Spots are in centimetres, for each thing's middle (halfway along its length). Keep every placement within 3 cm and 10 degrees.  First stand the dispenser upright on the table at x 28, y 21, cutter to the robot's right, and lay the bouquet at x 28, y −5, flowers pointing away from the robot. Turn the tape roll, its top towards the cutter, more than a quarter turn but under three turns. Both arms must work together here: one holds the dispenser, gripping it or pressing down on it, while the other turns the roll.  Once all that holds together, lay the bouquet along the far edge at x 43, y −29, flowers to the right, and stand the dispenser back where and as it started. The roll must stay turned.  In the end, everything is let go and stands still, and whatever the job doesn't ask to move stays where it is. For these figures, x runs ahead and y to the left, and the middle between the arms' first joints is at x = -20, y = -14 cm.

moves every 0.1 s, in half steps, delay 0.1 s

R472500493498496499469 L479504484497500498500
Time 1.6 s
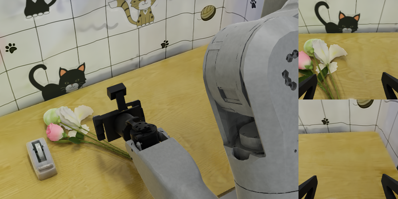C540 R581674503454534582587502549089e654665361 L475674442454534582587500549089e558665307

R443498484498492499468 L460512466491500495500
R424498480497488498482 L445514455489500496500
R425498483497488498500 L446512458490502497500
R427498487497488498500 L449514460490502497500
R454496492498492499500e500508525 L466512471492502498500
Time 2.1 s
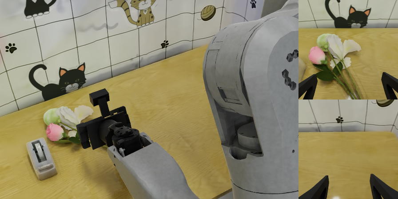C540 R566674498447537576583502556058e651667364 L463675434455541579587499550089e553665305

R452498491498494499500e500508525 L466512471490502497500
R442500486499492497500 L458514465490502494500
R427502482497488496500 L444514457490502494500
R447496488498492499500 L457510467492500498500
R452494491498492499500 L464512471492502498500
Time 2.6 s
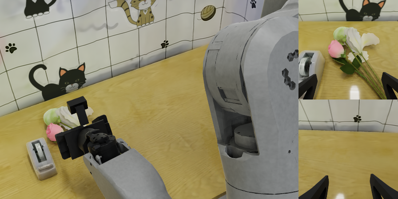C540 R551674494442539572579504562058e647669369 L452677425456547576586500550089e546664301

R442498488499490497500 L459516468491502495500
R426504481497488496500 L444516457489502496500
R447498488498492499500 L453508465489500499500e452488475
R452494491498494499500 L463508472490502497500e453488474
R441498487497492498500e483510534 L460514466491502495500
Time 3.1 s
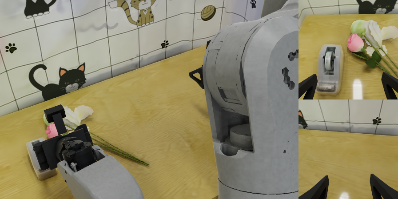C540 R538674492438541567575504566058e641671374 L443678419458553574587499550089e537663298

R424502480497488498500e479510541 L445516455490502494500
R447496488498490499500 L454512463490500497500
R457496494499494497500 L483508486
R446500490499492497500 L502506497
R426504481497488496500e471508536 L505508498e486490483
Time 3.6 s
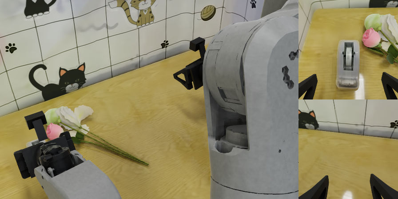C540 R524676488434544561570504571058e636673380 L434680412459557571587500550089e530661295

R444498485498492499500 L504508497e486488481
R452492491500494500500 L500508496
R474498497e499504531 L498506492e496494491
R458502485497492496500e495504538 L500504496
R441506478497488496500 L499502497
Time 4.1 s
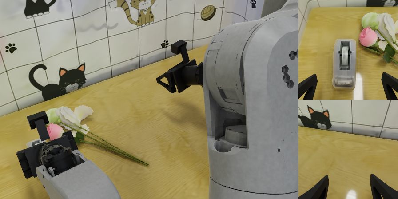C540 R510676482430546555564507576058e630673386 L436680413461558571587499549089e529660294

R456500493499494497500
R453496485498494499500
R469500482498494499500e499502530 Le491494491
R458504477498492499500e498502536 Le491492488
R451506477500490496500
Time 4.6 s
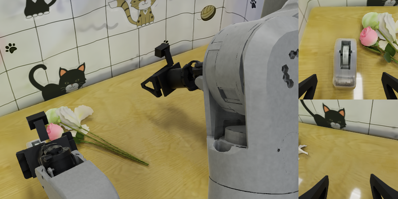C540 R498676477426547549559509580058e626674391 L435680412460558571587499549089e528660293

R465504489500494496500
R456500476498492499500 L503502502
R447506459498490499500
R440512452497488498500e480498523 Le490492490
R459506468498492499500e491500529 Le487490486
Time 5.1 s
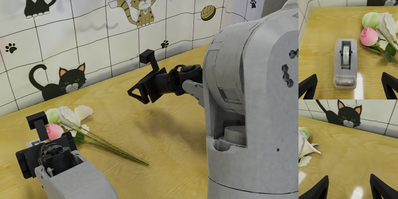C540 R487679470424550543554510584058e622674395 L435680413460558571587499550089e527659292

R485496494e504500534 Le491492491
R489506491502498497500
R470514463499492497500
R472510464499492497500e496500519 Le496496495
R465504455498492499500e493498521
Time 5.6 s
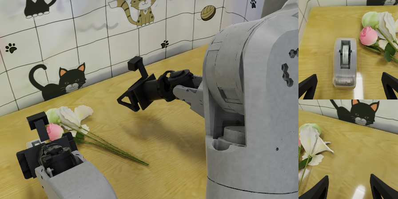C540 R480681462423551538549510586058e620674399 L435680412460558571587499549089e526658291

R480502479
R479510477501494498500
R485510478e503500520 Le494496494
R479514460499494497500
R471508454498492499500
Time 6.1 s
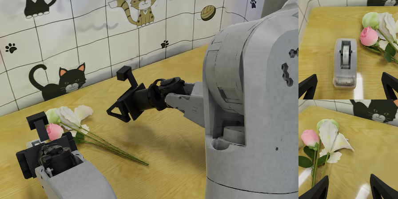C540 R474682454421552533545512589058e618673402 L435680413461558571587499549089e525658290

R478510465
R478510465498494499500e496498516
R488504477e504498534 Le497498496
R487504481
R492508493504498497500
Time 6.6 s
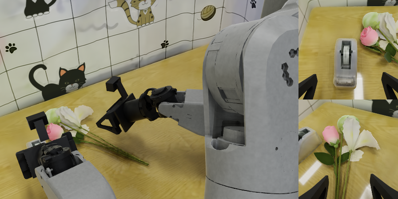C540 R469683445420553529541513590058e616673404 L435680412460558571587499549089e524657290

R491510483
R489508478499496497500
R488502480e499498522 Le485490487
R491502483e502498529 Le483488486
R493502492502496501500
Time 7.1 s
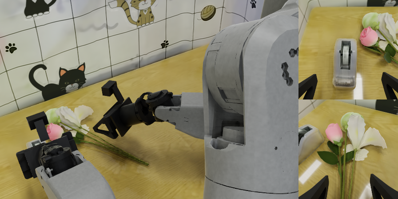C540 R465685439420554526539514591058e615673405 L436681413461558571587499549089e523657289

R499506502
R498510495
R498506495501498498500
R500502496e504498518 Le486490488
Re504498518 Le488490489
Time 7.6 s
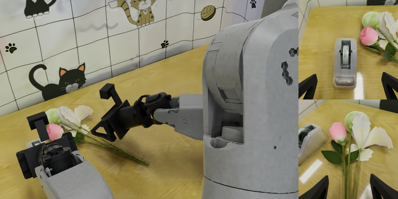C540 R465686439420554526539513591058e615673408 L435680413460558571587499549089e522656288

hold
R503502506
R504502505
R503502502
hold
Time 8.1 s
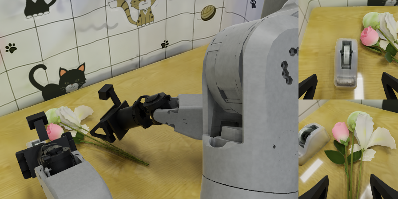C540 R465686439420554526538513591058e615672409 L435680412460558571587500549089e521655287

hold
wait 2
R496504503 L498504503
R494508503 L495508504
R492512502 L493512505
R492516502 L490510506
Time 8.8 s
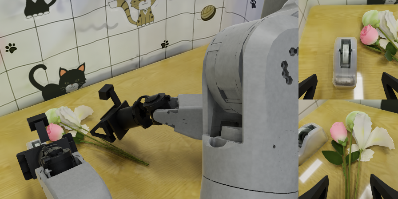C540 R464688440420554527539512591058e615672410 L435682412461559571587499549089e520655286

R493512501e497496521 L492506507e479494497
R496504500e499496522 L491504509e477492496
R497498501 L490508506499502502500
R501500507 L488510505
L492512507
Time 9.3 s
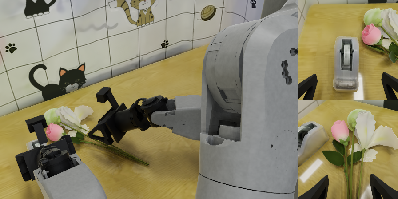C540 R463689440420554526538513592058e614672413 L434685414461559571587499549089e517654286

L492504507
Re502498517 L491502509502502501500
Re503498520 L491506509
L489510508
L489510508e483496502
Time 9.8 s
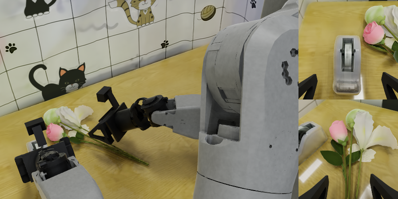C540 R463689441420554527539512591058e614672415 L432688415462559571588499548089e515654287

R500500496 L492504507e482494499
L492504507
L492506507
Re502498517 L489510508499502502500
Re503496520 L491510509
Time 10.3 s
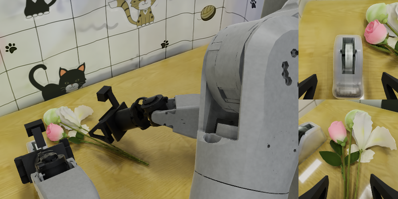C540 R463689440420554526539513591058e614671415 L432690416462559572588499547089e513654288

L490502506
R498504508 L492502507
R494510503 L493508508
R492514502 L492510509
R492516502 L492508509
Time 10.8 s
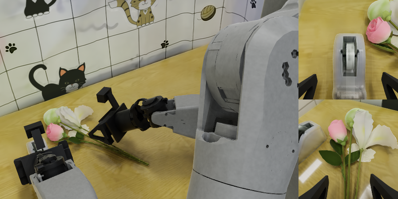C540 R463691441420554527539512591058e614671417 L430693417462559571588499547089e512654289

R493510501 L493504508
R491506500 L492506507
R489508499 L492506507
R489512499 L492508509
R489514499 L494508510
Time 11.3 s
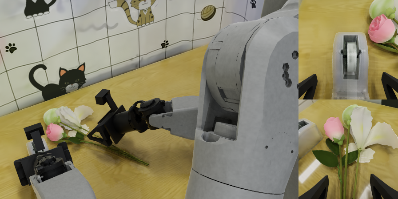C540 R461693442420554527539512591058e613671418 L429695418462559571588499547089e511655290

R492510498e493496517 L493506508
R491510500e493496517 L493506508
R490508501 L493508508
R492514502 L494508510
R492516502 L492508509
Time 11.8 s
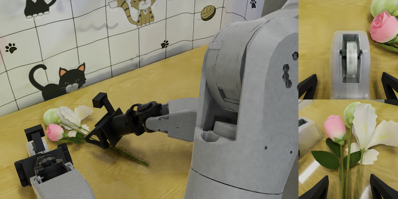C540 R460696442420554527539512591058e611670419 L429698420462559571588499547089e510656292

R491510500 L493506508
R491506500 L493506508
R489508499 L495508509
R490512501 L494508510
R490514501 L494508510
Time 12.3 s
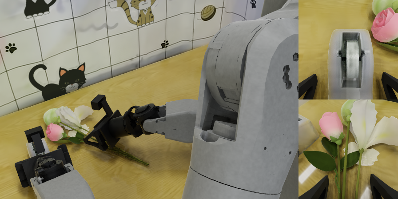C540 R458699443420554527539512591058e610670420 L428701421462559571588499547089e510656293

R491510500 L493506508
R495510497e496496516 L495502504
R496510495e497496517 L498498503
R499514497 L498498503
R501518503 L498498503
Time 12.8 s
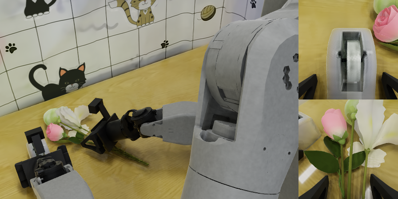C540 R456701442419553526538512592058e609669421 L427702422462559571588500547089e509657294

R503520502
R502520501
R502514501
R500500500500500500500
R500500500
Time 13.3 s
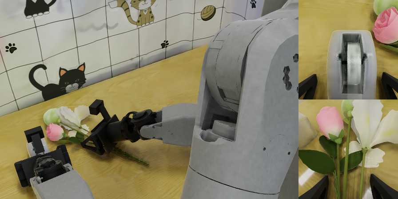C540 R456702443419552527539513591058e608669421 L427702422462559572588500547089e509657295

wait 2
R500502500500500500495 L500500500500500500495
R501502498500500500495 L500500500500500500495
R500502500500500500492 L500500500500500500492
R502502501500500500492 L500500500500500500492
R502502501500500500492 L500500500500500500492
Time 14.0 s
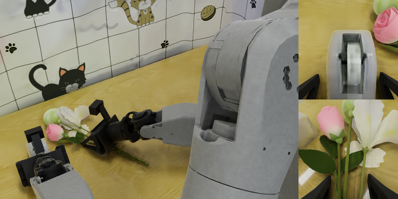C540 R456703443419552527538513592046e608669422 L427702422462559572588500547078e509657295

R501502498500500500492 L500500500500500500492
R499502497500500500492 L500500500500500500492
R499502497498500499492 L500500500500500500492
R501502498498500499492 L500500500500500500492
R500500500500500500492 L500500500500500500492
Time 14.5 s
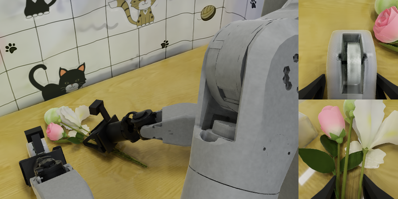C540 R456703443419552526538513591035e609669422 L427702422462559572588500547062e509657295

R500500500500500500492 L500500500500500500492
R499500502500500500495 L500500500500500500492
R501500503500500500506 L500500500500500500492
L498500499500500500492
L497498498500498500492
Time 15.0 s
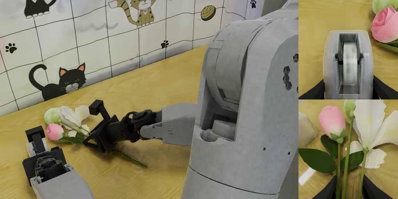C540 R456703443419552526538513592034e608669422 L428702423463558572589499546050e509657295

L497500498500498500495
L498500499500500500495
R502478501 L498500499500500500506
R502454501
R524454518500510500500 L500480500
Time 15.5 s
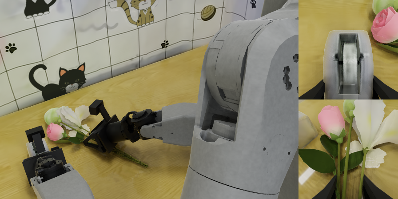C540 R457701443420554526538512592034e610669421 L428702423463558572589499546050e509657295

R544458536501520503500 L500458500
R546474533501518503500 L498454499
R554500523498516499500 L510452510503490502500
R558504528498518499500 L523462515502480501500
R557498534499520502500 L533464523505480498500
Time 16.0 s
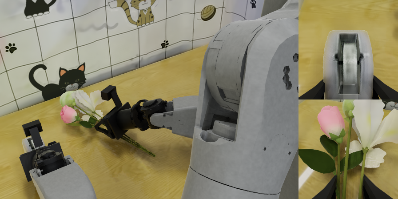C540 R468696452425554540553511584034e616671419 L427695421455560566584503555050e513658296

R555494538499522502500 L536474529505480498500
R557494537499522502500 L532484529504476500500
R554492535500520504500 L526486526506476501500
R554496530499520502500e528508458 L532488529507478499500e554526546
R559500538500522500500e523508451 L531488527504476500500e551524547
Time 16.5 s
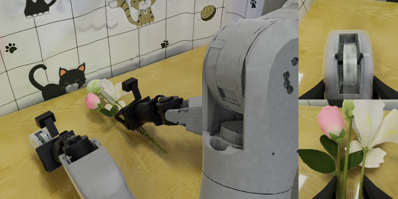C540 R482695464434553553568512573034e624673413 L435693425442560555570501571050e528666307

R557498534499522502500 L527486525504478500500
R550496526498520503500 L528484527505478498500
R552492529499520502500 L528486527504476500500
R555492538499520502500e510504450 L528488527506476501500
R529494521501512503500e500502452 L535488531507472499500e558512565
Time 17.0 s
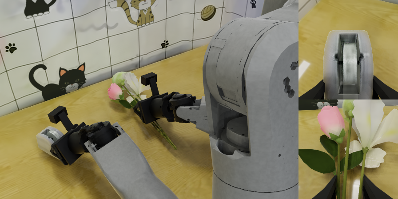C540 R497695475445553565580511558033e629674405 L441693429432560541553502585050e542671320

R509500496 L538490530504466500500e564510577
R487498474496496503500 L532504532504472500500
R491492492 L526514531507480499500
R498492503e493500487 L519520520504486500500
R498490503e493500487 L507510508503490502500
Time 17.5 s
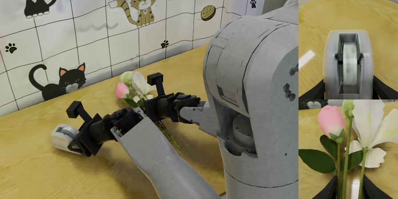C540 R499696474447554566581512557033e629674400 L449697435425561526533500594050e554672333

R497492498 L499506506
R496496495 L499504506
L497506505
L495506504
L497506505
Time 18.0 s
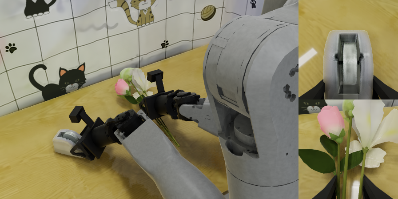C540 R498695475446553566582512557033e628674399 L449701434424560524530500595050e555672335

L497506505
L498502503
L498498503
L498496503
L498496503
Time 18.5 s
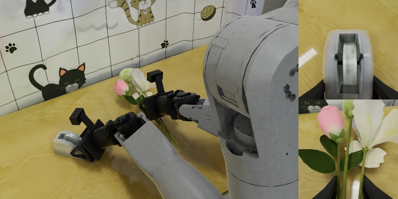C540 R498695474446553566581512557033e628674399 L449702435423560524530500595050e555672335

L498496503
L498496503
L498498503
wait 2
R500514491502506501500e504500509
R507544472502520501500e509500528
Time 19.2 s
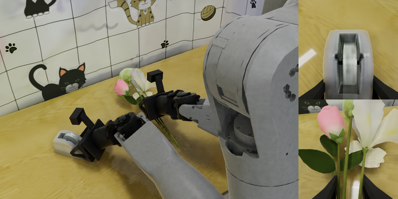C540 R498695475447552567583512555033e629674400 L449702435424559525530499595049e555672335

R512558463500522500500e512500536
R512544484499510497500e509500525
R512510516
R508502518
R502502505
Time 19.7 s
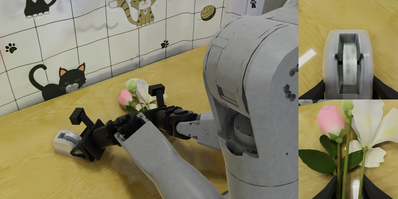C540 R500702469454552572588514546033e630674403 L449702435424559525531499595049e555672335

hold
hold
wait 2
R500502500500500500519 L500498500500500500527
R500502500498500499519 L500498500500500500527
R500500500500500500513 L501500498498500499518
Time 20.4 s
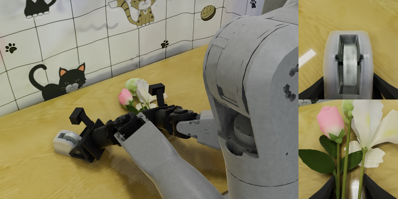C540 R499703469454553572588513546050e630674403 L449701435423559525530499595073e555672335

hold
hold
hold
hold
R497472505500500500506 L511478497500500500515
R494446510500500500506 L519454495500500500515
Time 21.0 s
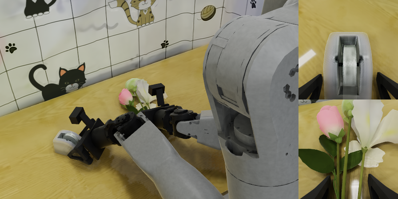C540 R500702469455553572588512547054e629674404 L449700435423559525531499595080e556672334

R483412514500496500535 L526426482502504501509
R474390518501492503533e466500490 L535418474500508500500
R460412498502480501519e468500487 L523436451501518503500
R450448470500472500500 L506458437504528505500
R462482461498476499500 L496484445500522504500
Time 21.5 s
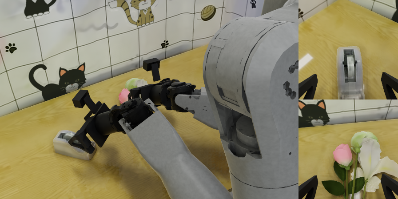C540 R492681470446552566581511558088e625674404 L455680431426555539543494590088e556670324

R472496473500476496500e497500498 L488490431496520507500
R466492474500470496500e494498510 L496480442503532504500
R475494479499480497500 L499484453501524503500
R468492466501476498500 L484490434496518507495
R455488458502468497500 L497486443504530505495
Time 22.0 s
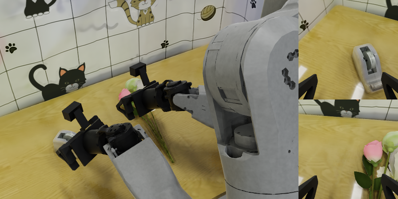C540 R484682461434554552567509574088e623674408 L451677416432552551559497581087e547662298

R467490472502478497500 L502490455503524504492e462448405
R469492478504484497500 L490498444496516507492e464446413
R460496461502478497500 L499496456501524503492
R454500447503474495500 L499494453501524503492
R456498448503480495500e475490541 L493498443500522504492
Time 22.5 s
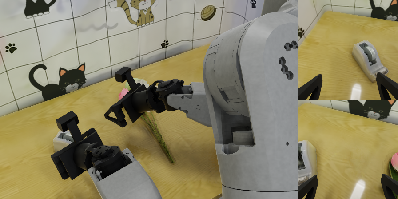C540 R475681449426556537548506587088e620672415 L449674405442548566575498566072e540650279

R455496449504484497500e469488540 L501500450501524503492e501448445
R455496454504484497500 L501502453499522502492e512458458
R468496471503490499500 L496504461499510502492
R472498473501492498500 L499506469502510501492
R475500470502492497500e478492522 L501504473502512501492e523492492
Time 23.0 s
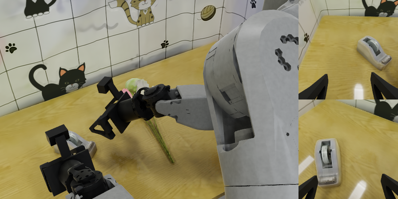C540 R466680440424557530539503592088e614670422 L450672397453544577585498553056e539641268

R479504468502492497500e481490526 L496504470499510502492e531500501
R479494481502494501500 L494502474499504502492
R483496493502496501500 L502504485501506498492
R487500490 L498502487502506501492e529514514
R489498487501496498500e488492521 L495504484500504500492e538520522
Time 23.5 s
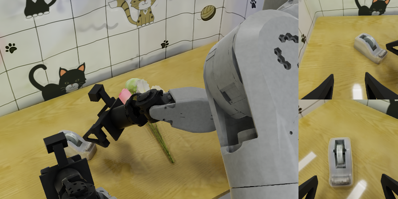C540 R462682434423559527534501594088e610669425 L449671393460544581590500544040e543640268

R488498484e487490527 L496504486501500498492
R487496490502496501500 L502502492501502498492
R488494498 L500500488500504500492e526514519
R494500499 L497500489500502500492e534524529
Re497494514 L495504493502496501492
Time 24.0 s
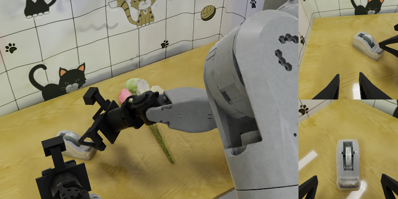C540 R460682431423559525531501595088e608667429 L448670390462543582591501542024e547642270

R497498496e497494514 L502506501501498498492
L500504500500500500492
R500498504 L500502500500500500493
R500498504 L500502500500500500494
L500502500500500500495
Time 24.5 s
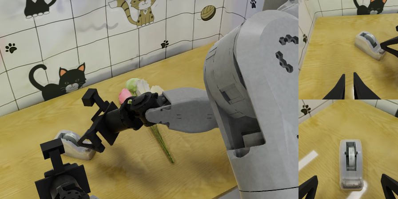C540 R459681430423559524531501595088e608667430 L449671390461543581590500543008e550644273

L500500500500500500495
L498500499
hold
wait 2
R493518505
R483536509
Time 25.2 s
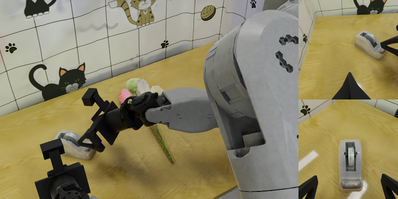C540 R459682430422558525531501595088e607666430 L448672390461543581590500543000e550644273

R473554515
R470556513
R474542506e476488514
R477530503e479490513
R480526507
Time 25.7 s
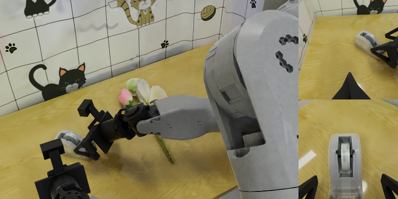C540 R454695433423559525531501595088e604665432 L448672390461543581590500543000e550644273

R481522505
R485520503
R489512499
R490508497
R490508497
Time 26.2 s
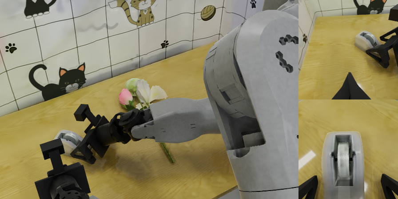C540 R451699435423559525532501595088e601664432 L448672390461543581590500543000e550644273

R489510499
R489512499
R491512500
R495506497
R496500495e495494509
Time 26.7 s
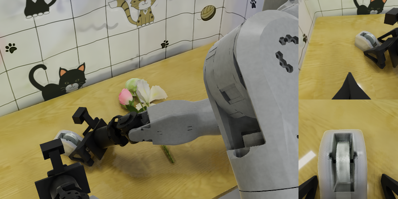C540 R450702435423559525532501595088e600664432 L448672390461543581590500543000e550644273

R496498495e495496509
hold
hold
hold
hold
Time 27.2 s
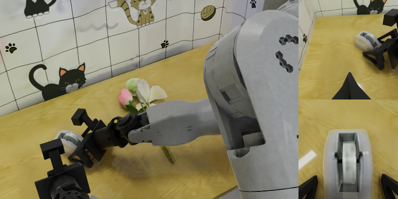C540 R449702434423559525531501595088e599663433 L448672390461543581590500543000e550644273

hold
R500500500500500500460
R500500500500500500460
R500500500500500500460
R500500500500500500460
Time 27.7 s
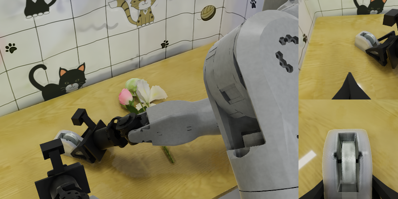C540 R449702434423559525531501595050e599663433 L448672390461543581590500543000e550644273

R500500500500500500460
R500500500500500500460
R500500500500500500460
R500484500500488500490
R500470500500478500490
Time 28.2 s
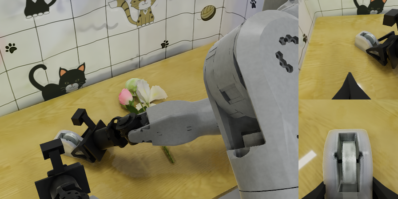C540 R449702434423559523529501596050e600662435 L448672390461543581590500543000e551645274

R496468507502470501490 Le522520526
R493470512503468504490 Le529526535
R493478512503466502490
R493480512503466504490 L503504499
R492482509503466504490 Le523518529
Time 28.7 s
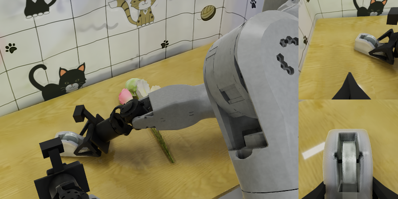C540 R450700433420560498499502600050e600656449 L448671390461542582590500543000e553648278

R492486514503466504490 Le528524536
R490486513503466504490 L496504523503506499500
R489484512503466504490 L494508552506514501500
R490486510503470504490 L489510569507520504500e451540542
R489488508503474504490 L485506576509522505500e448542549
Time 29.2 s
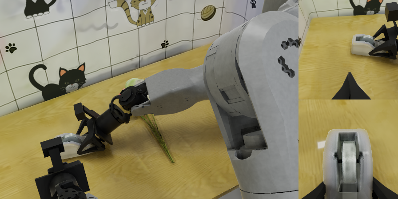C540 R450700434424560474469501595050e597647460 L448674397467541585593499536000e550652283

R488490505500478504490 L485506572509518505500
R489498499500480504490 L486508570507520504500
R490504497500482504490 L485506572507522504500
R492508493499484502490 L485508572507520504500
R493500496499490502490 L487508573506518506500
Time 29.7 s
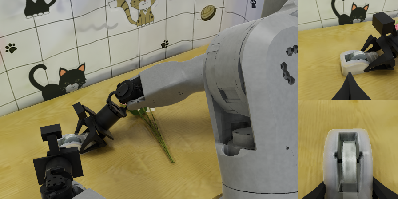C540 R449702435429559461453501588050e593643464 L445677414481534592598498521000e537659291

R492494493 L491510573505516503500
R497496494 L492510567505514503500
R497496494 L492502543503508504500
R497494494 L497504535
R497496494 L501508535
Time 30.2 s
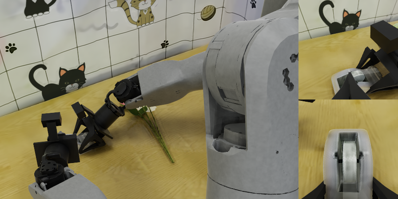C540 R449702435429559461452500587050e592642464 L444679427488530595599499513000e527663300

R497498496 L505512535
L501506531
L501502523
L501504519
L503504520
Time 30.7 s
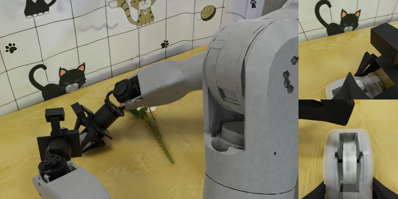C540 R448702435429559461451500587050e592642464 L444681434489530595599499512000e526665304

L501504519
L501504519
L502502517
L503500511
L502498505
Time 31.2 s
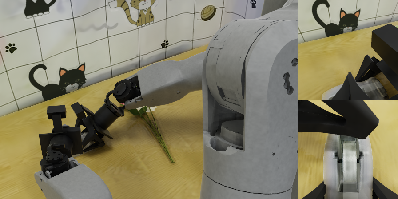C540 R448702435429559460451500587050e592642464 L444682437489530595599499512000e525666306

L503500504
L503500504
L503500504
hold
hold
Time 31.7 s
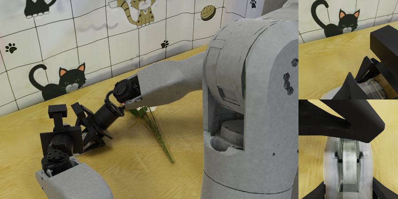C540 R448702434429559460451500587050e592642464 L445682437489530595599500512000e525666307

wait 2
L500504496
L499508493
L499510490
L498514492
L500514496
L502518497
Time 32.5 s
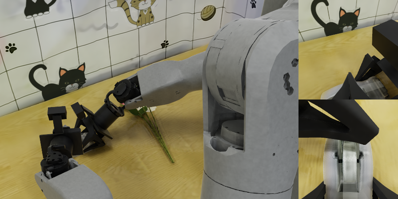C540 R448702434429558460451500587050e592642464 L444684437489530595599500512000e525666307

L502518497
L499512497
L503512499
L503512499
L503516499
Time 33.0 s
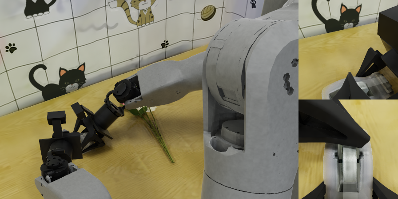C540 R448702434429558460451500587050e592642464 L443687436488530595599500512000e526666307

L500500500
L500500500
hold
L501504498
hold
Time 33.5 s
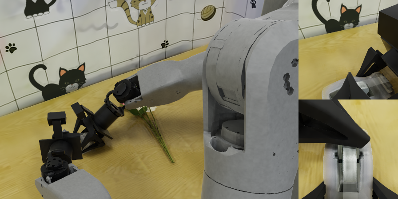C540 R448702434429558460451500587050e592642464 L443687436488529595599500512000e526666307

L505512498
L510518499500502500500
L515518502
L519518506
L526518510
L533518514
L538518514
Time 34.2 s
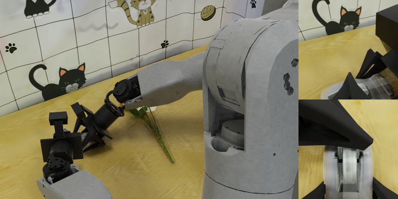C540 R448702434429558460451500587050e592642464 L445687438488527595599502512000e527667307

L537520512
L528510507
L518500501
L501486494
L492476493
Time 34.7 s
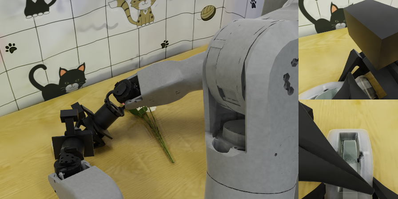C540 R448702434429558460451500587050e592642464 L451688440490530595599499511000e529667308

L477476487
L471484482
L465494480
L465502480
L474516485
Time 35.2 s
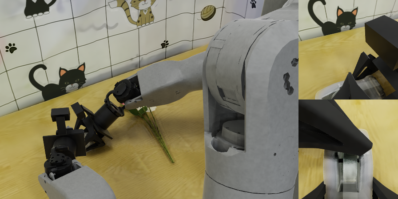C540 R448702434429558460451500587050e592642464 L445686436490531595599499511000e527666307

L481522489
L492522498
L501522503
L512516507
L522512510
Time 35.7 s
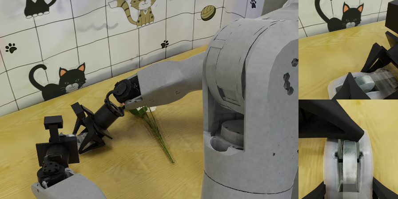C540 R448702434429558460451500587050e592642464 L441689434487529595599501513000e526666307

L529508514
L537508516
L542508519499506497500
L547510519500506496500
L547514519500506496500
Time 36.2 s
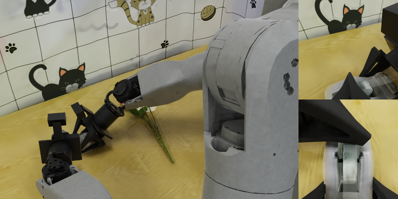C540 R448702434429558460451500587050e592642464 L444687437487528595599503513000e527667307

L544518516497504496500
L534510510496502495500
L521500503495500497500
L501488494
L493476492
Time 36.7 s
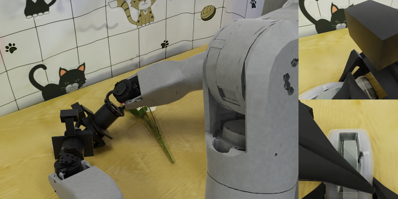C540 R448702434429558460451500587049e592642464 L451688440490530595599500511000e529667308

L477476487
L470482483
L465494480
L465504480
L474518485
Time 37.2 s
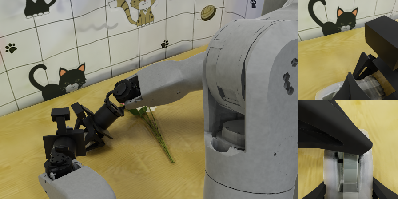C540 R448702434429558460451500587049e592642464 L445686436489531595599500511000e527666307

L481524489
L492520498
L501522503
L514516508
L522510510
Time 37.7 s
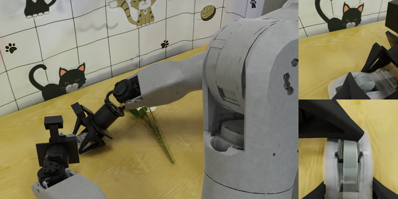C540 R448702434429558460451500587049e592642464 L441689434487529595599501513000e526666307

L532508513
L537508516
L540508518500506496500
L544510520500506496500
L547514519497506496500
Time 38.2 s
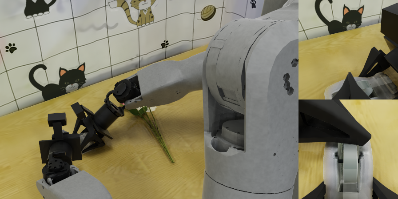C540 R448702434429558460451500587049e592642464 L444687437486527595599503513000e527667308

L544518516496504495500
L534510510496502495500
L521500503
L503488495
L493478492
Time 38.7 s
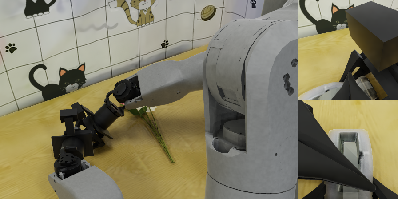C540 R448702434429558460451500587049e592642464 L451688440490530595599499511000e530667307

L483476470
L479480447
R500500500500500500540 L483484428497494501540
R500500500500500500540 L495484424496490500540
R500500500500500500535 L505482430494488499540e533474445
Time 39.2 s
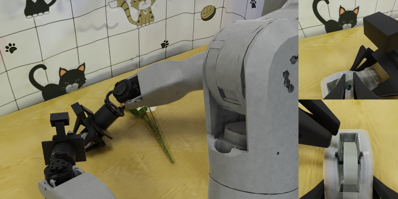C540 R448702434429558460451501587074e591642464 L446682428486531594599500514030e532664301

R503502504503502499515 L508484429494486499528
R503502504 L509482427494486499515
R503502504 L507480426495484497506
R503504504 L510482425493482496500
R501504503 L510482425495482497500
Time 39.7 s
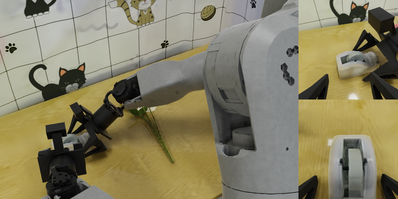C540 R448701433429558460451500587088e591642464 L447677410475537589596500527057e542658290

L510484432495486497500
L507490456497490498500
L506490464496492500500
L503488465498492499500e540494502
L502486467498492499500e542498507
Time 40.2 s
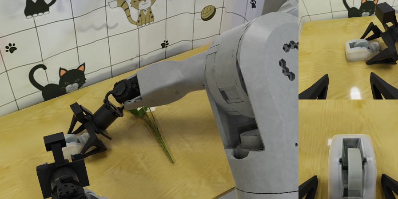C540 R448701433429558460451500587088e591642464 L448674398467540585593500536057e551654285

L503494470498492499500
L506494478
L504494481497496501500
L499494481e525502512
L502494485500496500500e527506517
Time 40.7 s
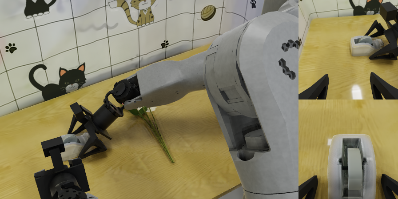C540 R448701433429558460451500587088e591642464 L448673392464543583592500540057e557654286

L502494485500494500500
L501490489
L501492494
L498496495e507502504
Le506502506
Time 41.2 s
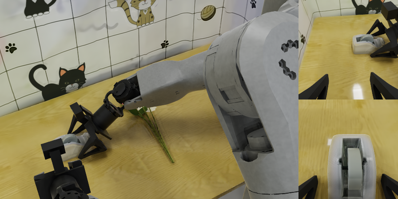C540 R448701433429558460451500587088e591642464 L449672390462543582591500542057e561654287

hold
hold
hold
hold
R500500500500500500460
R500500500500500500460
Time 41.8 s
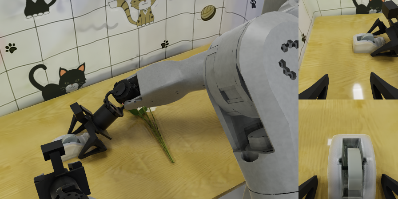C540 R448701433429558460451500587075e591642464 L449672390462543582591500542057e561654288

R500500500500500500460
R500500500498498499460
R501500498498498499460
R501500498500500500460
R500500500500500500460
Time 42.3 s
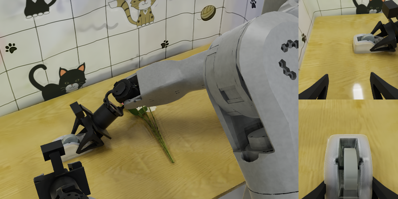C540 R448701434429558460451500587049e592642464 L449672390462543582591500542057e561654288

R500486500500512500490
R499470502500522500490
R500470500499530502490
R501480494498532503490
R501492489496534503490
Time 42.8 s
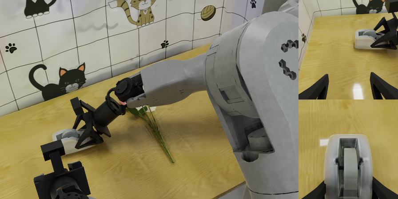C540 R448698438423560478471498596049e596646461 L449672390462543582591500542057e561654288

R500492479496532503490
R497490480496532503490
R495488481496532503490
R493488480497532505490
R492486482497534505490
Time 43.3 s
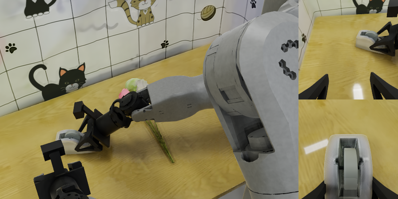C540 R449700437420560502501498600049e600655449 L449672390462543582591500542057e561654288

R493492480497534505490
R493494480497532505490
R493506480496528503490
R491514483496524503490
R492510489498514503490
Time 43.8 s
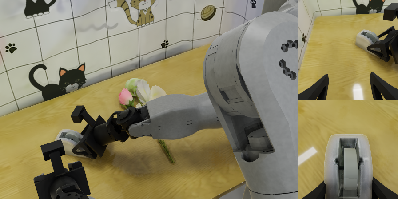C540 R449701435423560524529499596050e599662436 L449672390462543582591500542057e561654288

R495502493
R497498498499500502524
R499498502499500502524
R499498502499500502521
hold
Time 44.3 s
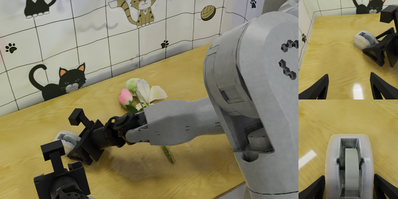C540 R448701433423559525530500595071e598663432 L449672390462543582591500542057e561654288

hold
hold
hold
R504480500500500500518
R508460498500500500518
R514432496500500500510
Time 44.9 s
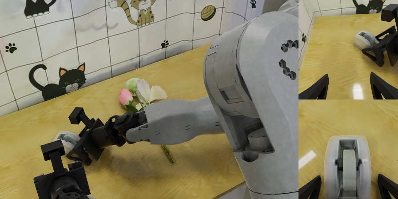C540 R448698434423558525531500595088e598663433 L449672390462543582591500542057e561654288

R517418491
R518408489
R518408489
R511446492e502494517
R504482493e500494516
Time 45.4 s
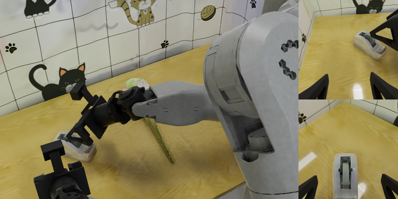C540 R452676433422558525532501595088e600663435 L449672390462543582591500542057e561654288

R505508496
R503506504
R502504501
hold
hold
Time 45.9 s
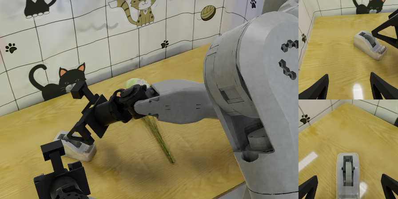C540 R452677432423558525530500595088e601662436 L449672390462543582591500542057e561654288

R500500500e500500500
R501496503e502502497
R502492505498502503500e505504491
R503486511494504506500e509508489
R505486512493504508500e513510482
R508482514492504509500e515514477
R512480520492506509500e519516474
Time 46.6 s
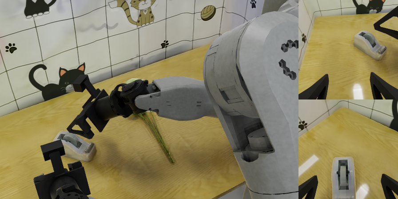C540 R453674437421555525533505594088e602664434 L449672390462543582591500542057e561654288

R515478527491508511500e521516471
R519478531490508513500e525518468
R524478534490510513500e527518465
R531482543491512511500e529518461
R537482548493512512500e531518458
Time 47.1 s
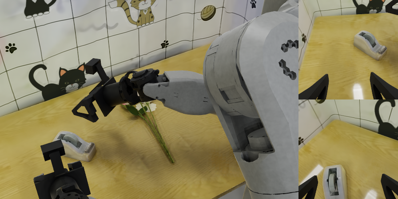C540 R457668447417549529540515590088e608668426 L449672390462543582591500542057e561654288

R543484554492512514500e534518455
R550488558493514512500e537518454
R561494564494516510500e539516451
R567496565496516511500e540516449
R576500568496518511500e543514448
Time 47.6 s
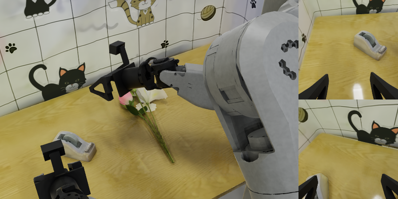C540 R470663465417540538549524583088e616671416 L449672390462543582591500542057e561654288

R584508570498518508500e544512447
R592510570499518506500e544510447
R599512569502520505500e545508445
R604514563503518504500e545506445
R611518560502518501500e546504443
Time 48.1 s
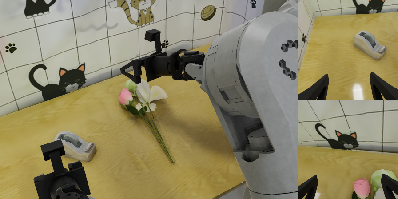C540 R493664485422535552561527574088e626674403 L449672390462543582591500542057e561654288

R616520558503518499500e546502446
R619518553505518498500e546500446
R620518547506516497500e548498447
R622518541507516495500e546496446
R620518535507516495500e545494449
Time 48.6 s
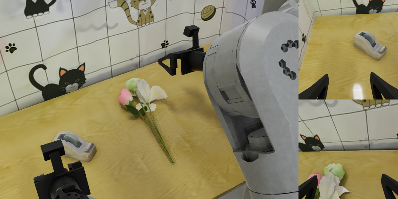C540 R524668501432533565573522565088e636674391 L449672390462543582591500542057e561654288

R620516528507514492500e544492451
R615514523508512491500e542490455
R611512519508512491500e538490457
R602510514505510491500e537488459
R594508509506508490500e535488462
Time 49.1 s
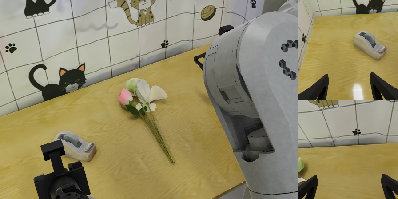C540 R552672509443533575581512557088e646672381 L449672390462543582591500542057e561654288

R587504508506508490500e530488467
R578502505505506491500e528488470
R568500501505504491500e525490473
R556498499504504493500e522490478
R542498498505504496500e517492482
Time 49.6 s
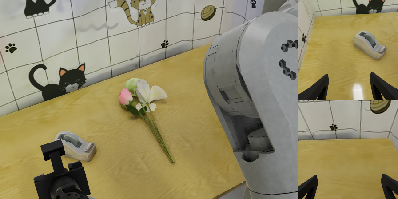C540 R572672511450535579585503552088e652670374 L449672390462543582591500542057e561654288

R529498498504502497500e512494486
R517498498e507496492
R507496499e504498497
R503496499
hold
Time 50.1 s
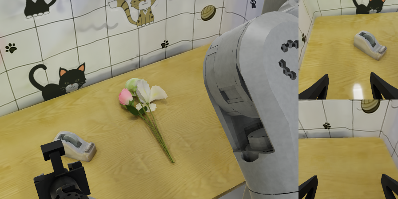C540 R576672511451534580586501551088e654669372 L449672390462543582591500542057e562654288

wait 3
L516502520
L530504540498500499500
L546506558497502496500
L546504560
L539502554498500499500
L540502555
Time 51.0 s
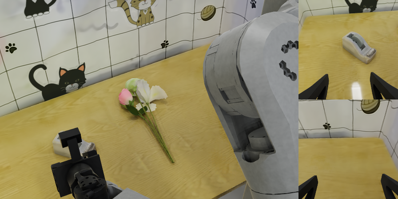C540 R576672511451534580586501552088e654669372 L458674401463545581591500541057e564655291

L541502557497502498500
L544504557e495508509
L541502557e492506507
L542506556497502498500
L540506555
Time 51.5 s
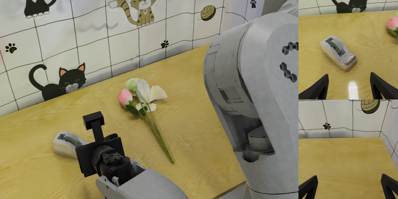C540 R576672511451534580586501552088e654669372 L469676415464549580591499541057e566657296

L538502558497502501500
L541506557498502499500e487512515
L541508557497502496500e485512515
L542510556
L539510557497502501500
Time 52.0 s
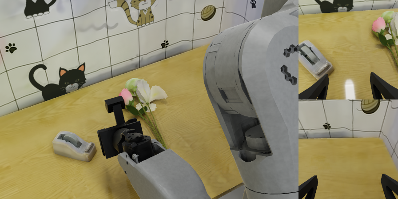C540 R576672511451534580586501552088e654669372 L480677429466550579592499539057e565660301

L539512557496502500500
L543514558e487516527
L541514557498502499500e485516526
L542516556497504498500
L539518554
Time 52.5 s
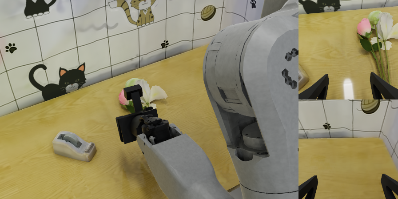C540 R576672511451534580586501552088e654669372 L491681443468553578593500538057e564664308

L538516556497500498500
L540516555e489514533
L523510536e478510515
L517508528498504499500
L511510522
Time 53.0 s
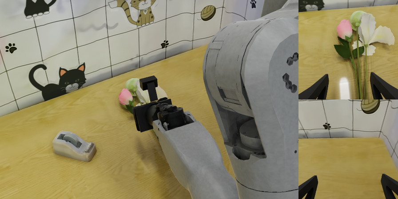C540 R576672511451534580586501552088e654669372 L499684454469555578593499537057e563666315

L516510525
L519506524
L513506519e484506507
L512506516e477506503
L513504514
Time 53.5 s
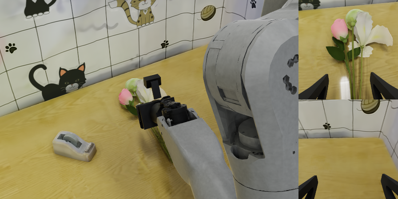C540 R576672511451534580586501552088e654669372 L503685459470555578593499537057e562668318

L506506510497502501500
L508506511
L509504512
L507502508e486504501
L501502503e485502498
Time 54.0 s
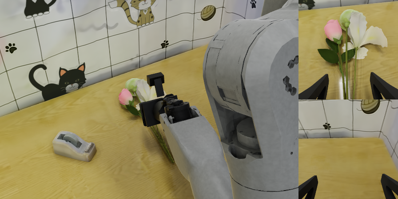C540 R576672511451534580586501552088e654669372 L504686461469556577593500537057e560668319

hold
hold
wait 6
L493524508
L488544514
L490534510
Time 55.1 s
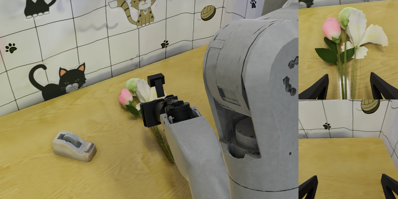C540 R576672511451534580586501552088e654669372 L504691462470557577593500536057e558669319

L490526510e476506502
L492526514503502499500e473506503
L489530512
L492526509
L497516510
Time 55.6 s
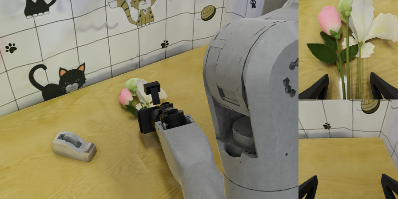C540 R576672511451534580586501552088e654669372 L502698465471557577593499536057e554670321

L498512508
L498510508
L498512508e486502504
L498512508e485502503
L496512507
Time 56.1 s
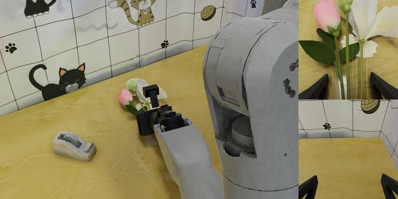C540 R576672511451534580586501552088e654669372 L501701466471557577593499536057e553670322

L498508503
L501502503
hold
hold
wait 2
L502498501500500500460
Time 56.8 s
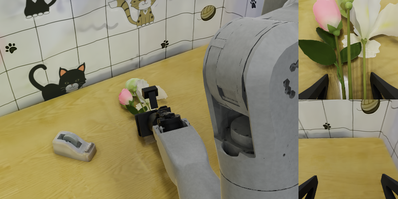C540 R576672511451534580586501552088e654669372 L500703467471557577593499536057e551671322

L502500501500500500460
L500500500500500500460
L500500500500500500468
L500500500500500500469
L500500500500500500469
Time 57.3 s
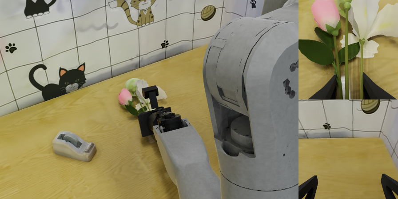C540 R576672511451534580586501552088e654669372 L501703467471557577593499536032e550671322

L501472503
L503446504500502500490
L516444529502518501490
L529460555502534501490
L528482564501540503490
L517494560500538504490
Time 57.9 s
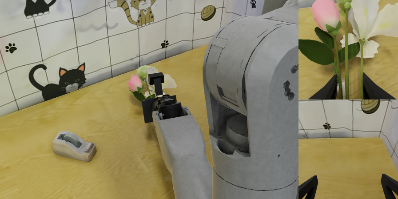C540 R576672511451534580586501552088e654669372 L508693475487556582599499517032e540672326

L520498559499538502490
L523498561499538502490
L523494566501538503490
L521494565503538504490
L518494565503538504490
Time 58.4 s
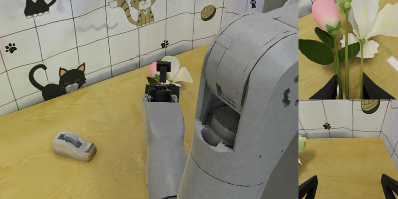C540 R576672511451534580586501552088e654669372 L517694490516557581598499481032e519672339

L518494565501538503490
L520492566501538503490
L519490568503538502490
L519490568503538502490
L519492568501538503490
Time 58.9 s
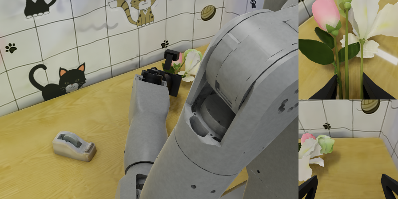C540 R576672511451534580586501552088e654669372 L525694505543556571586499448032e503667358

L521492569501538503490
L521490569502536501490
L512488553503524502490
L521486553503526502490
L533492555502534501490
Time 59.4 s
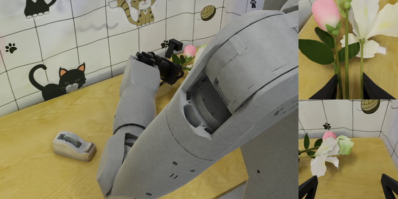C540 R576672511451534580586501552088e654669372 L530693517561556557568501427032e496659380

L537500564499538502490
L532482573503536499490
L522476556503524499490
L518490545503518499490
L521510532503518499490
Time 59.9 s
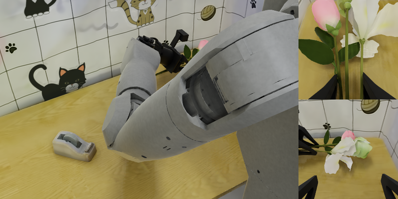C540 R576672511451534580586501552088e654669372 L537692530573556539546502411032e498650400

L516526525497516501490
L520512522500514500490
L517504519502508501490
L509504512
L503514502
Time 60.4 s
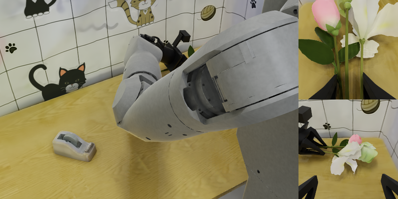C540 R576672511451534580586501552088e654669372 L540697533576556531537501407032e502645410

L501520498
L503518499
L509516500
L511512501
L509504500
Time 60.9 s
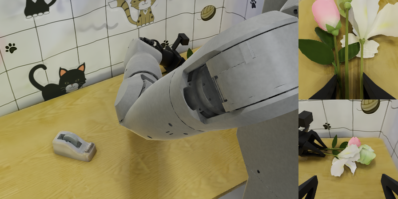C540 R576672511451534580586501552088e654669372 L539702533576557531538500407032e503645411

L506500501
L504500500
hold
hold
hold
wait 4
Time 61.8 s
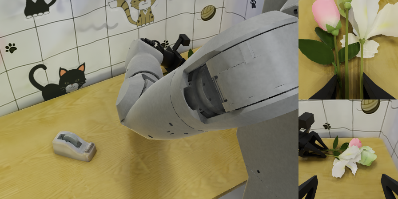C540 R576672511451534580586501552088e654669372 L539702533576557531538501407032e504645411

hold
L500500500500500500521
L500500500500500500521
L500500500500500500519
L500500500500500500504
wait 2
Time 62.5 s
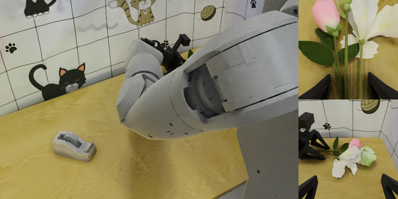C540 R576672511451534580586501552088e654669372 L539702533576557531538501407051e503645410

hold
L493472496500500500538
L488444493500500500538
L476414486500498500525
L456402480500494500507
L445428462500482500500
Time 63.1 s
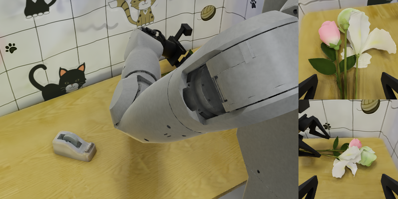C540 R576672511451534580586501552088e654669372 L538685532576556532538502408088e498647405

L445466446497470501500
L463502447496476500500
L468522438494476499500
L462512442498466499500
L461504435498462499500
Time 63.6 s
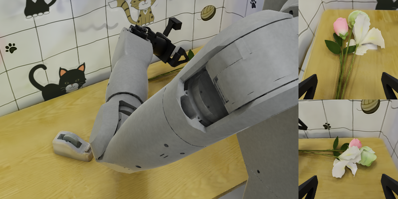C540 R576672511451534580586501552088e654669372 L528678522566555551560502420088e491654386

L453518428496460500500
L456520427496462500500
L460516427497462498500
L465514428497462498500
L464512429497462498500
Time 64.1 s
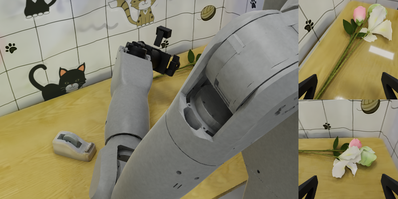C540 R576672511451534580586501552088e654669372 L515679508543556571585501447088e495664363

L465514428497462498500
L466514430497462498500
L469514432497462498500
L477510434497462496500
L476508436498462495500
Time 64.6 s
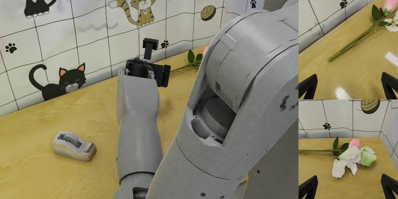C540 R576672511451534580586501552088e654669372 L503680493515556581598502481088e509670344

L474510435498462495500
L472510436497462496500
L473508437497464496500
L472506439499464497500
L468506438499462497500
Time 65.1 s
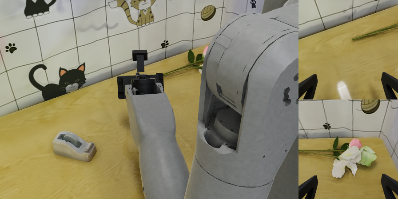C540 R576672511451534580586501552088e654669372 L493680478487556582599500515088e530673333

L469508437497460496500
L472508439497460496500
L472506440499462497500
L469504441499462497500
L465504439499460497500
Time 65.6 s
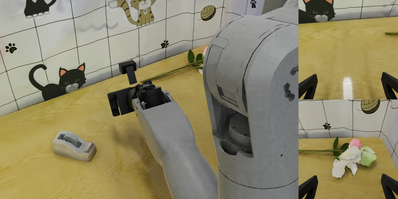C540 R576672511451534580586501552088e654669372 L482681463460558571587500549088e552672330

L466504442499460497500e558488498
L468504443502462497500e543490497
L464502441501464498500
L460502436498462499500
L468504443499462497500e537492512
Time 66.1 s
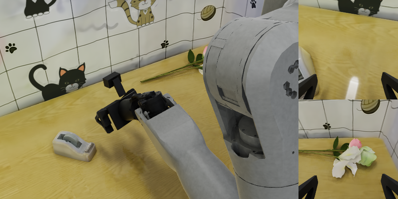C540 R576672511451534580586501552088e654669372 L470681447437558552564501577088e565670331

L486502472502478497500e498500492
L482500474500482500500
L470498463499478502500
L475500463500476500500e498500499
L492500482501486498500e478504483
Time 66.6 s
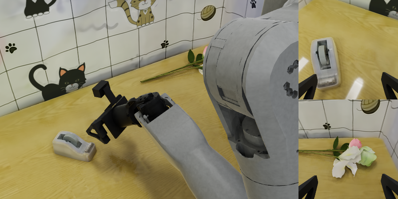C540 R576672511451534580586501552088e654669372 L465682438428559536544499590088e569669333

L491498488500492500500
L481498480499490502500
L486500481500488500500e494502499
L492500486500490500500e491502495
L491500491500494500500
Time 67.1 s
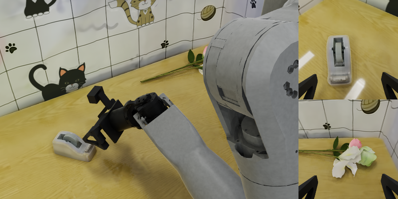C540 R576672511451534580586501552088e654669372 L463682433425560529536500593088e568669333

L490498490501494503500
L490498490502492501500
L489498487500492500500
L494498494
hold
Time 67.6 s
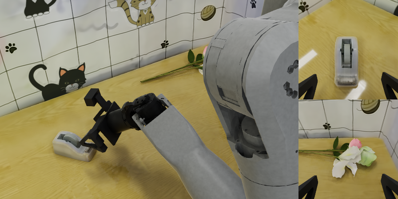C540 R576672511451534580586501552088e654669372 L461682431423559526531499595088e568669333

hold
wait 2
L488516500
L478534499
L466554499498502499500
L463556500
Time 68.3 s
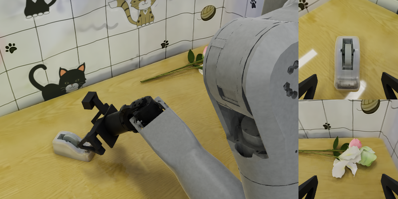C540 R576672511451534580586501552088e654669372 L458687431423559525531499595088e566670333

L468544500499504502500e459508484
L476534502e464506487
L480530503
L484528505
L487524507
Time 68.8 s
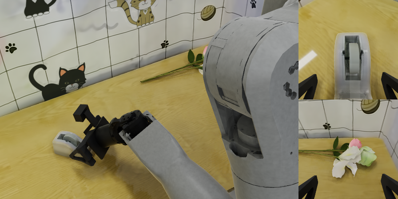C540 R576672511451534580586501552088e654669372 L452697432423559526532500595088e560671332

L489516503
L490510501
L490510501
L490514501
L490514501
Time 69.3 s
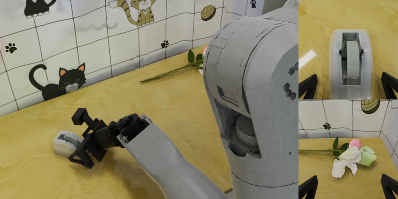C540 R576672511451534580586501552088e654669372 L450700433423559526532500595088e558671332

L490514501e481502494
L492508502e482502492
L494502499
hold
hold
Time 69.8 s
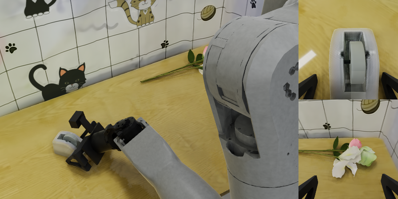C540 R576672511451534580586501552088e654669372 L449702432423559526532500595088e556672332

hold
hold
L500500500500500500460
L500500500500500500460
L500500500500500500460
L498500499500500500460
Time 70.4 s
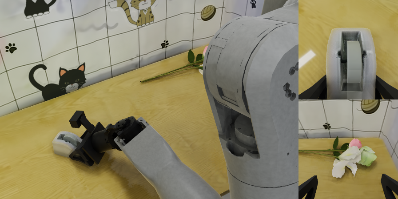C540 R576672511451534580586501552088e654669372 L449702433424559527533499594049e556672332

L498500499500500500460
L498500499500500500460
L498500499500500500460
L500484500
L498468499
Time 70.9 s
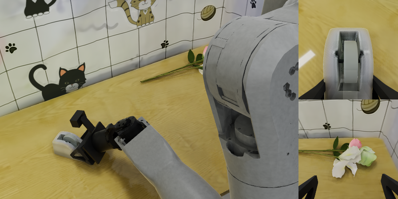C540 R576672511451534580586501552088e654669372 L449702433424559527533499594049e556672332

L498444499
L496424503
L498446503
L499476506
L500494504
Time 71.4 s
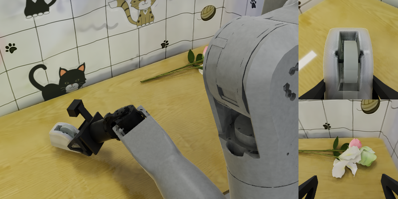C540 R576672511451534580586501552088e654669372 L449692432424559527533500594049e556672332

L501496503
L501494503
L501496503
L499496502
L499496502
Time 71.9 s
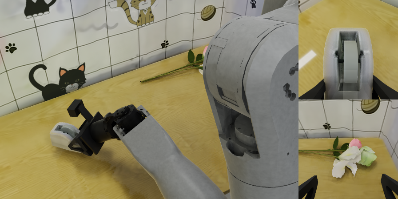C540 R576672511451534580586501552088e654669372 L449692433424559527533500594049e556672333

L497496501
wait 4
Le498500499
L494502499500504500490e492500493
L488506498499508502490e484500484
L479510493499512502490e474500474
L471514486498516503490e464500462
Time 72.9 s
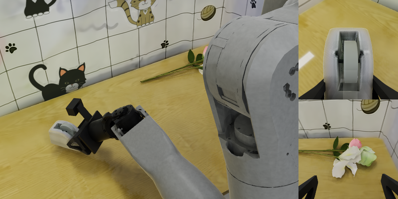C540 R576672511451534580586501552088e654669372 L447691434425558532537498593049e553672330

L467518481498518503490e457498453
L468520480498520503490e452494446
L467518481498524503490e445492442
L463514479498526503490e442490440
L463512477496526503490e438486440
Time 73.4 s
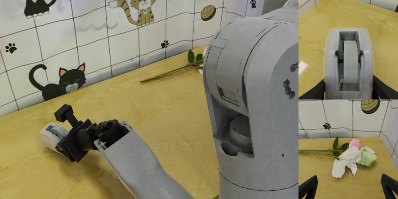C540 R576672511451534580586501552088e654669372 L440694431431556546555498584049e542671320

L464510475496526503490e436482439
L467508477497528501490e433478439
L468504475497528501490e435476440
L471500474496528500490e437474444
L474500476496526500490e440472448
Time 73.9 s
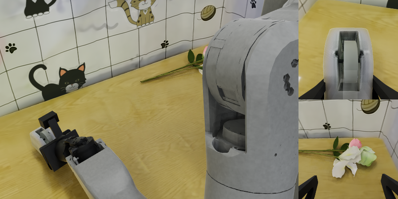C540 R576672511451534580586501552088e654669372 L432694427444555562574500567049e528666307

L479500477496526500490e442470452
L483498477497524498490e447470456
L482494479497520498490e450472463
L485494482497516498490e456474468
L490496485497514498490e464478475
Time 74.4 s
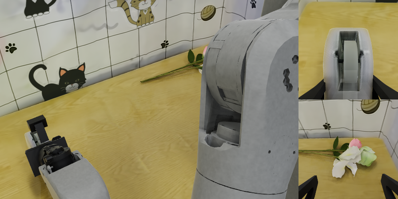C540 R576672511451534580586501552088e654669372 L429693423458557570586500552049e516661298

L493498487497512498490e474482481
L494500490498506499490e485488487
L495502493e492494493
L498504495
L498504495
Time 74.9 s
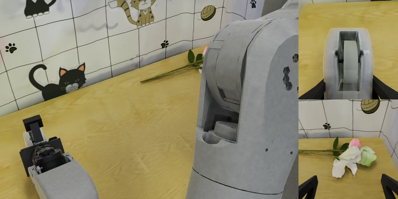C540 R576672511451534580586501552088e654669372 L428692422462558572588500547049e512658295

L498504495
L497502496
hold
hold
hold
L500516500
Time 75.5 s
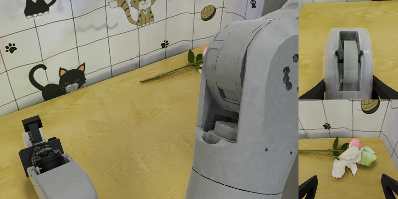C540 R576672511451534580586501552088e654669372 L427692422462558572588500547049e512658295

L500526500
L503532499
L504526500
L506520501
L502516501
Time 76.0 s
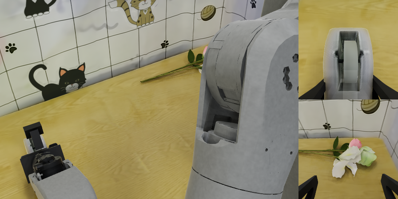C540 R576672511451534580586501552088e654669372 L427698421462559572588500547049e512658295

L503516502
L504518505
L504516505
L504508505
L503502506
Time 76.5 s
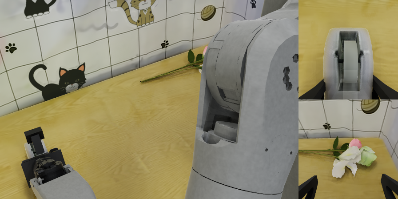C540 R576672511451534580586501552088e654669372 L427702421462559571588500547049e512658296

L503500506
L502500505
L502500505
L503500506
L504498505
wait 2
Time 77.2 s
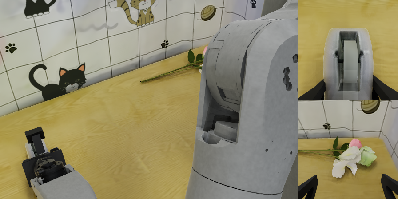C540 R576672511451534580586501552088e654669372 L427702422462559572588500547049e512659296

hold
L500500500500500500528
L500500500500500500528
L500500500500500500525
L500506496498500499507
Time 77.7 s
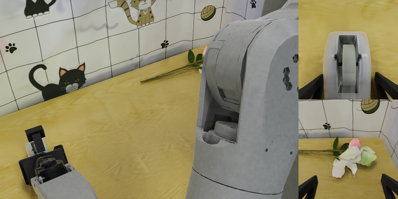C540 R576672511451534580586501552088e654669372 L427700422462558572588500547075e512659296

L500508496
L500506496
L499504497
L504484493498500499514
L507464488500500500514
L510440478500500500508
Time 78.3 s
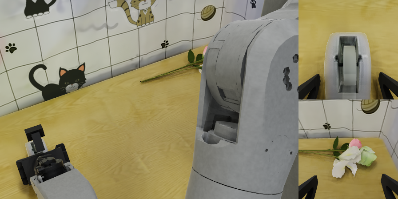C540 R576672511451534580586501552088e654669372 L427697422461557572588500547087e513658295

L519434467
L524430461
L528428458
L520460472
L512490491
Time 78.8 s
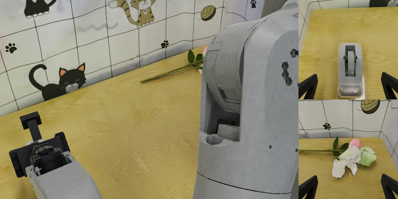C540 R576672511451534580586501552088e654669372 L431679413461557572588501547088e516654288

L507510499
L504506500
hold
hold
hold
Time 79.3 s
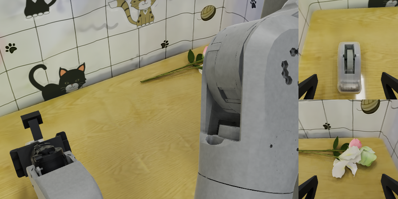C540 R576672511451534580586501552088e654669372 L432680413462558572588500547088e516654286

hold
hold
hold
hold
hold
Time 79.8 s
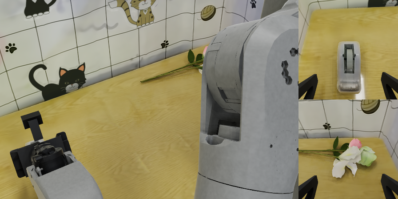C540 R576672511451534580586501552088e654669372 L432680413462558572588500547088e516654286

hold
hold
hold
hold
hold
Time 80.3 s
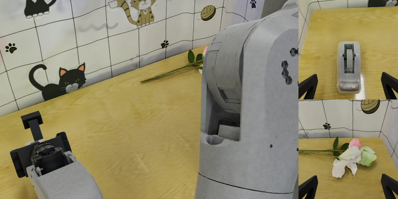C540 R576672511451534580586501552088e654669372 L432680413462558572588500547088e516654286

done
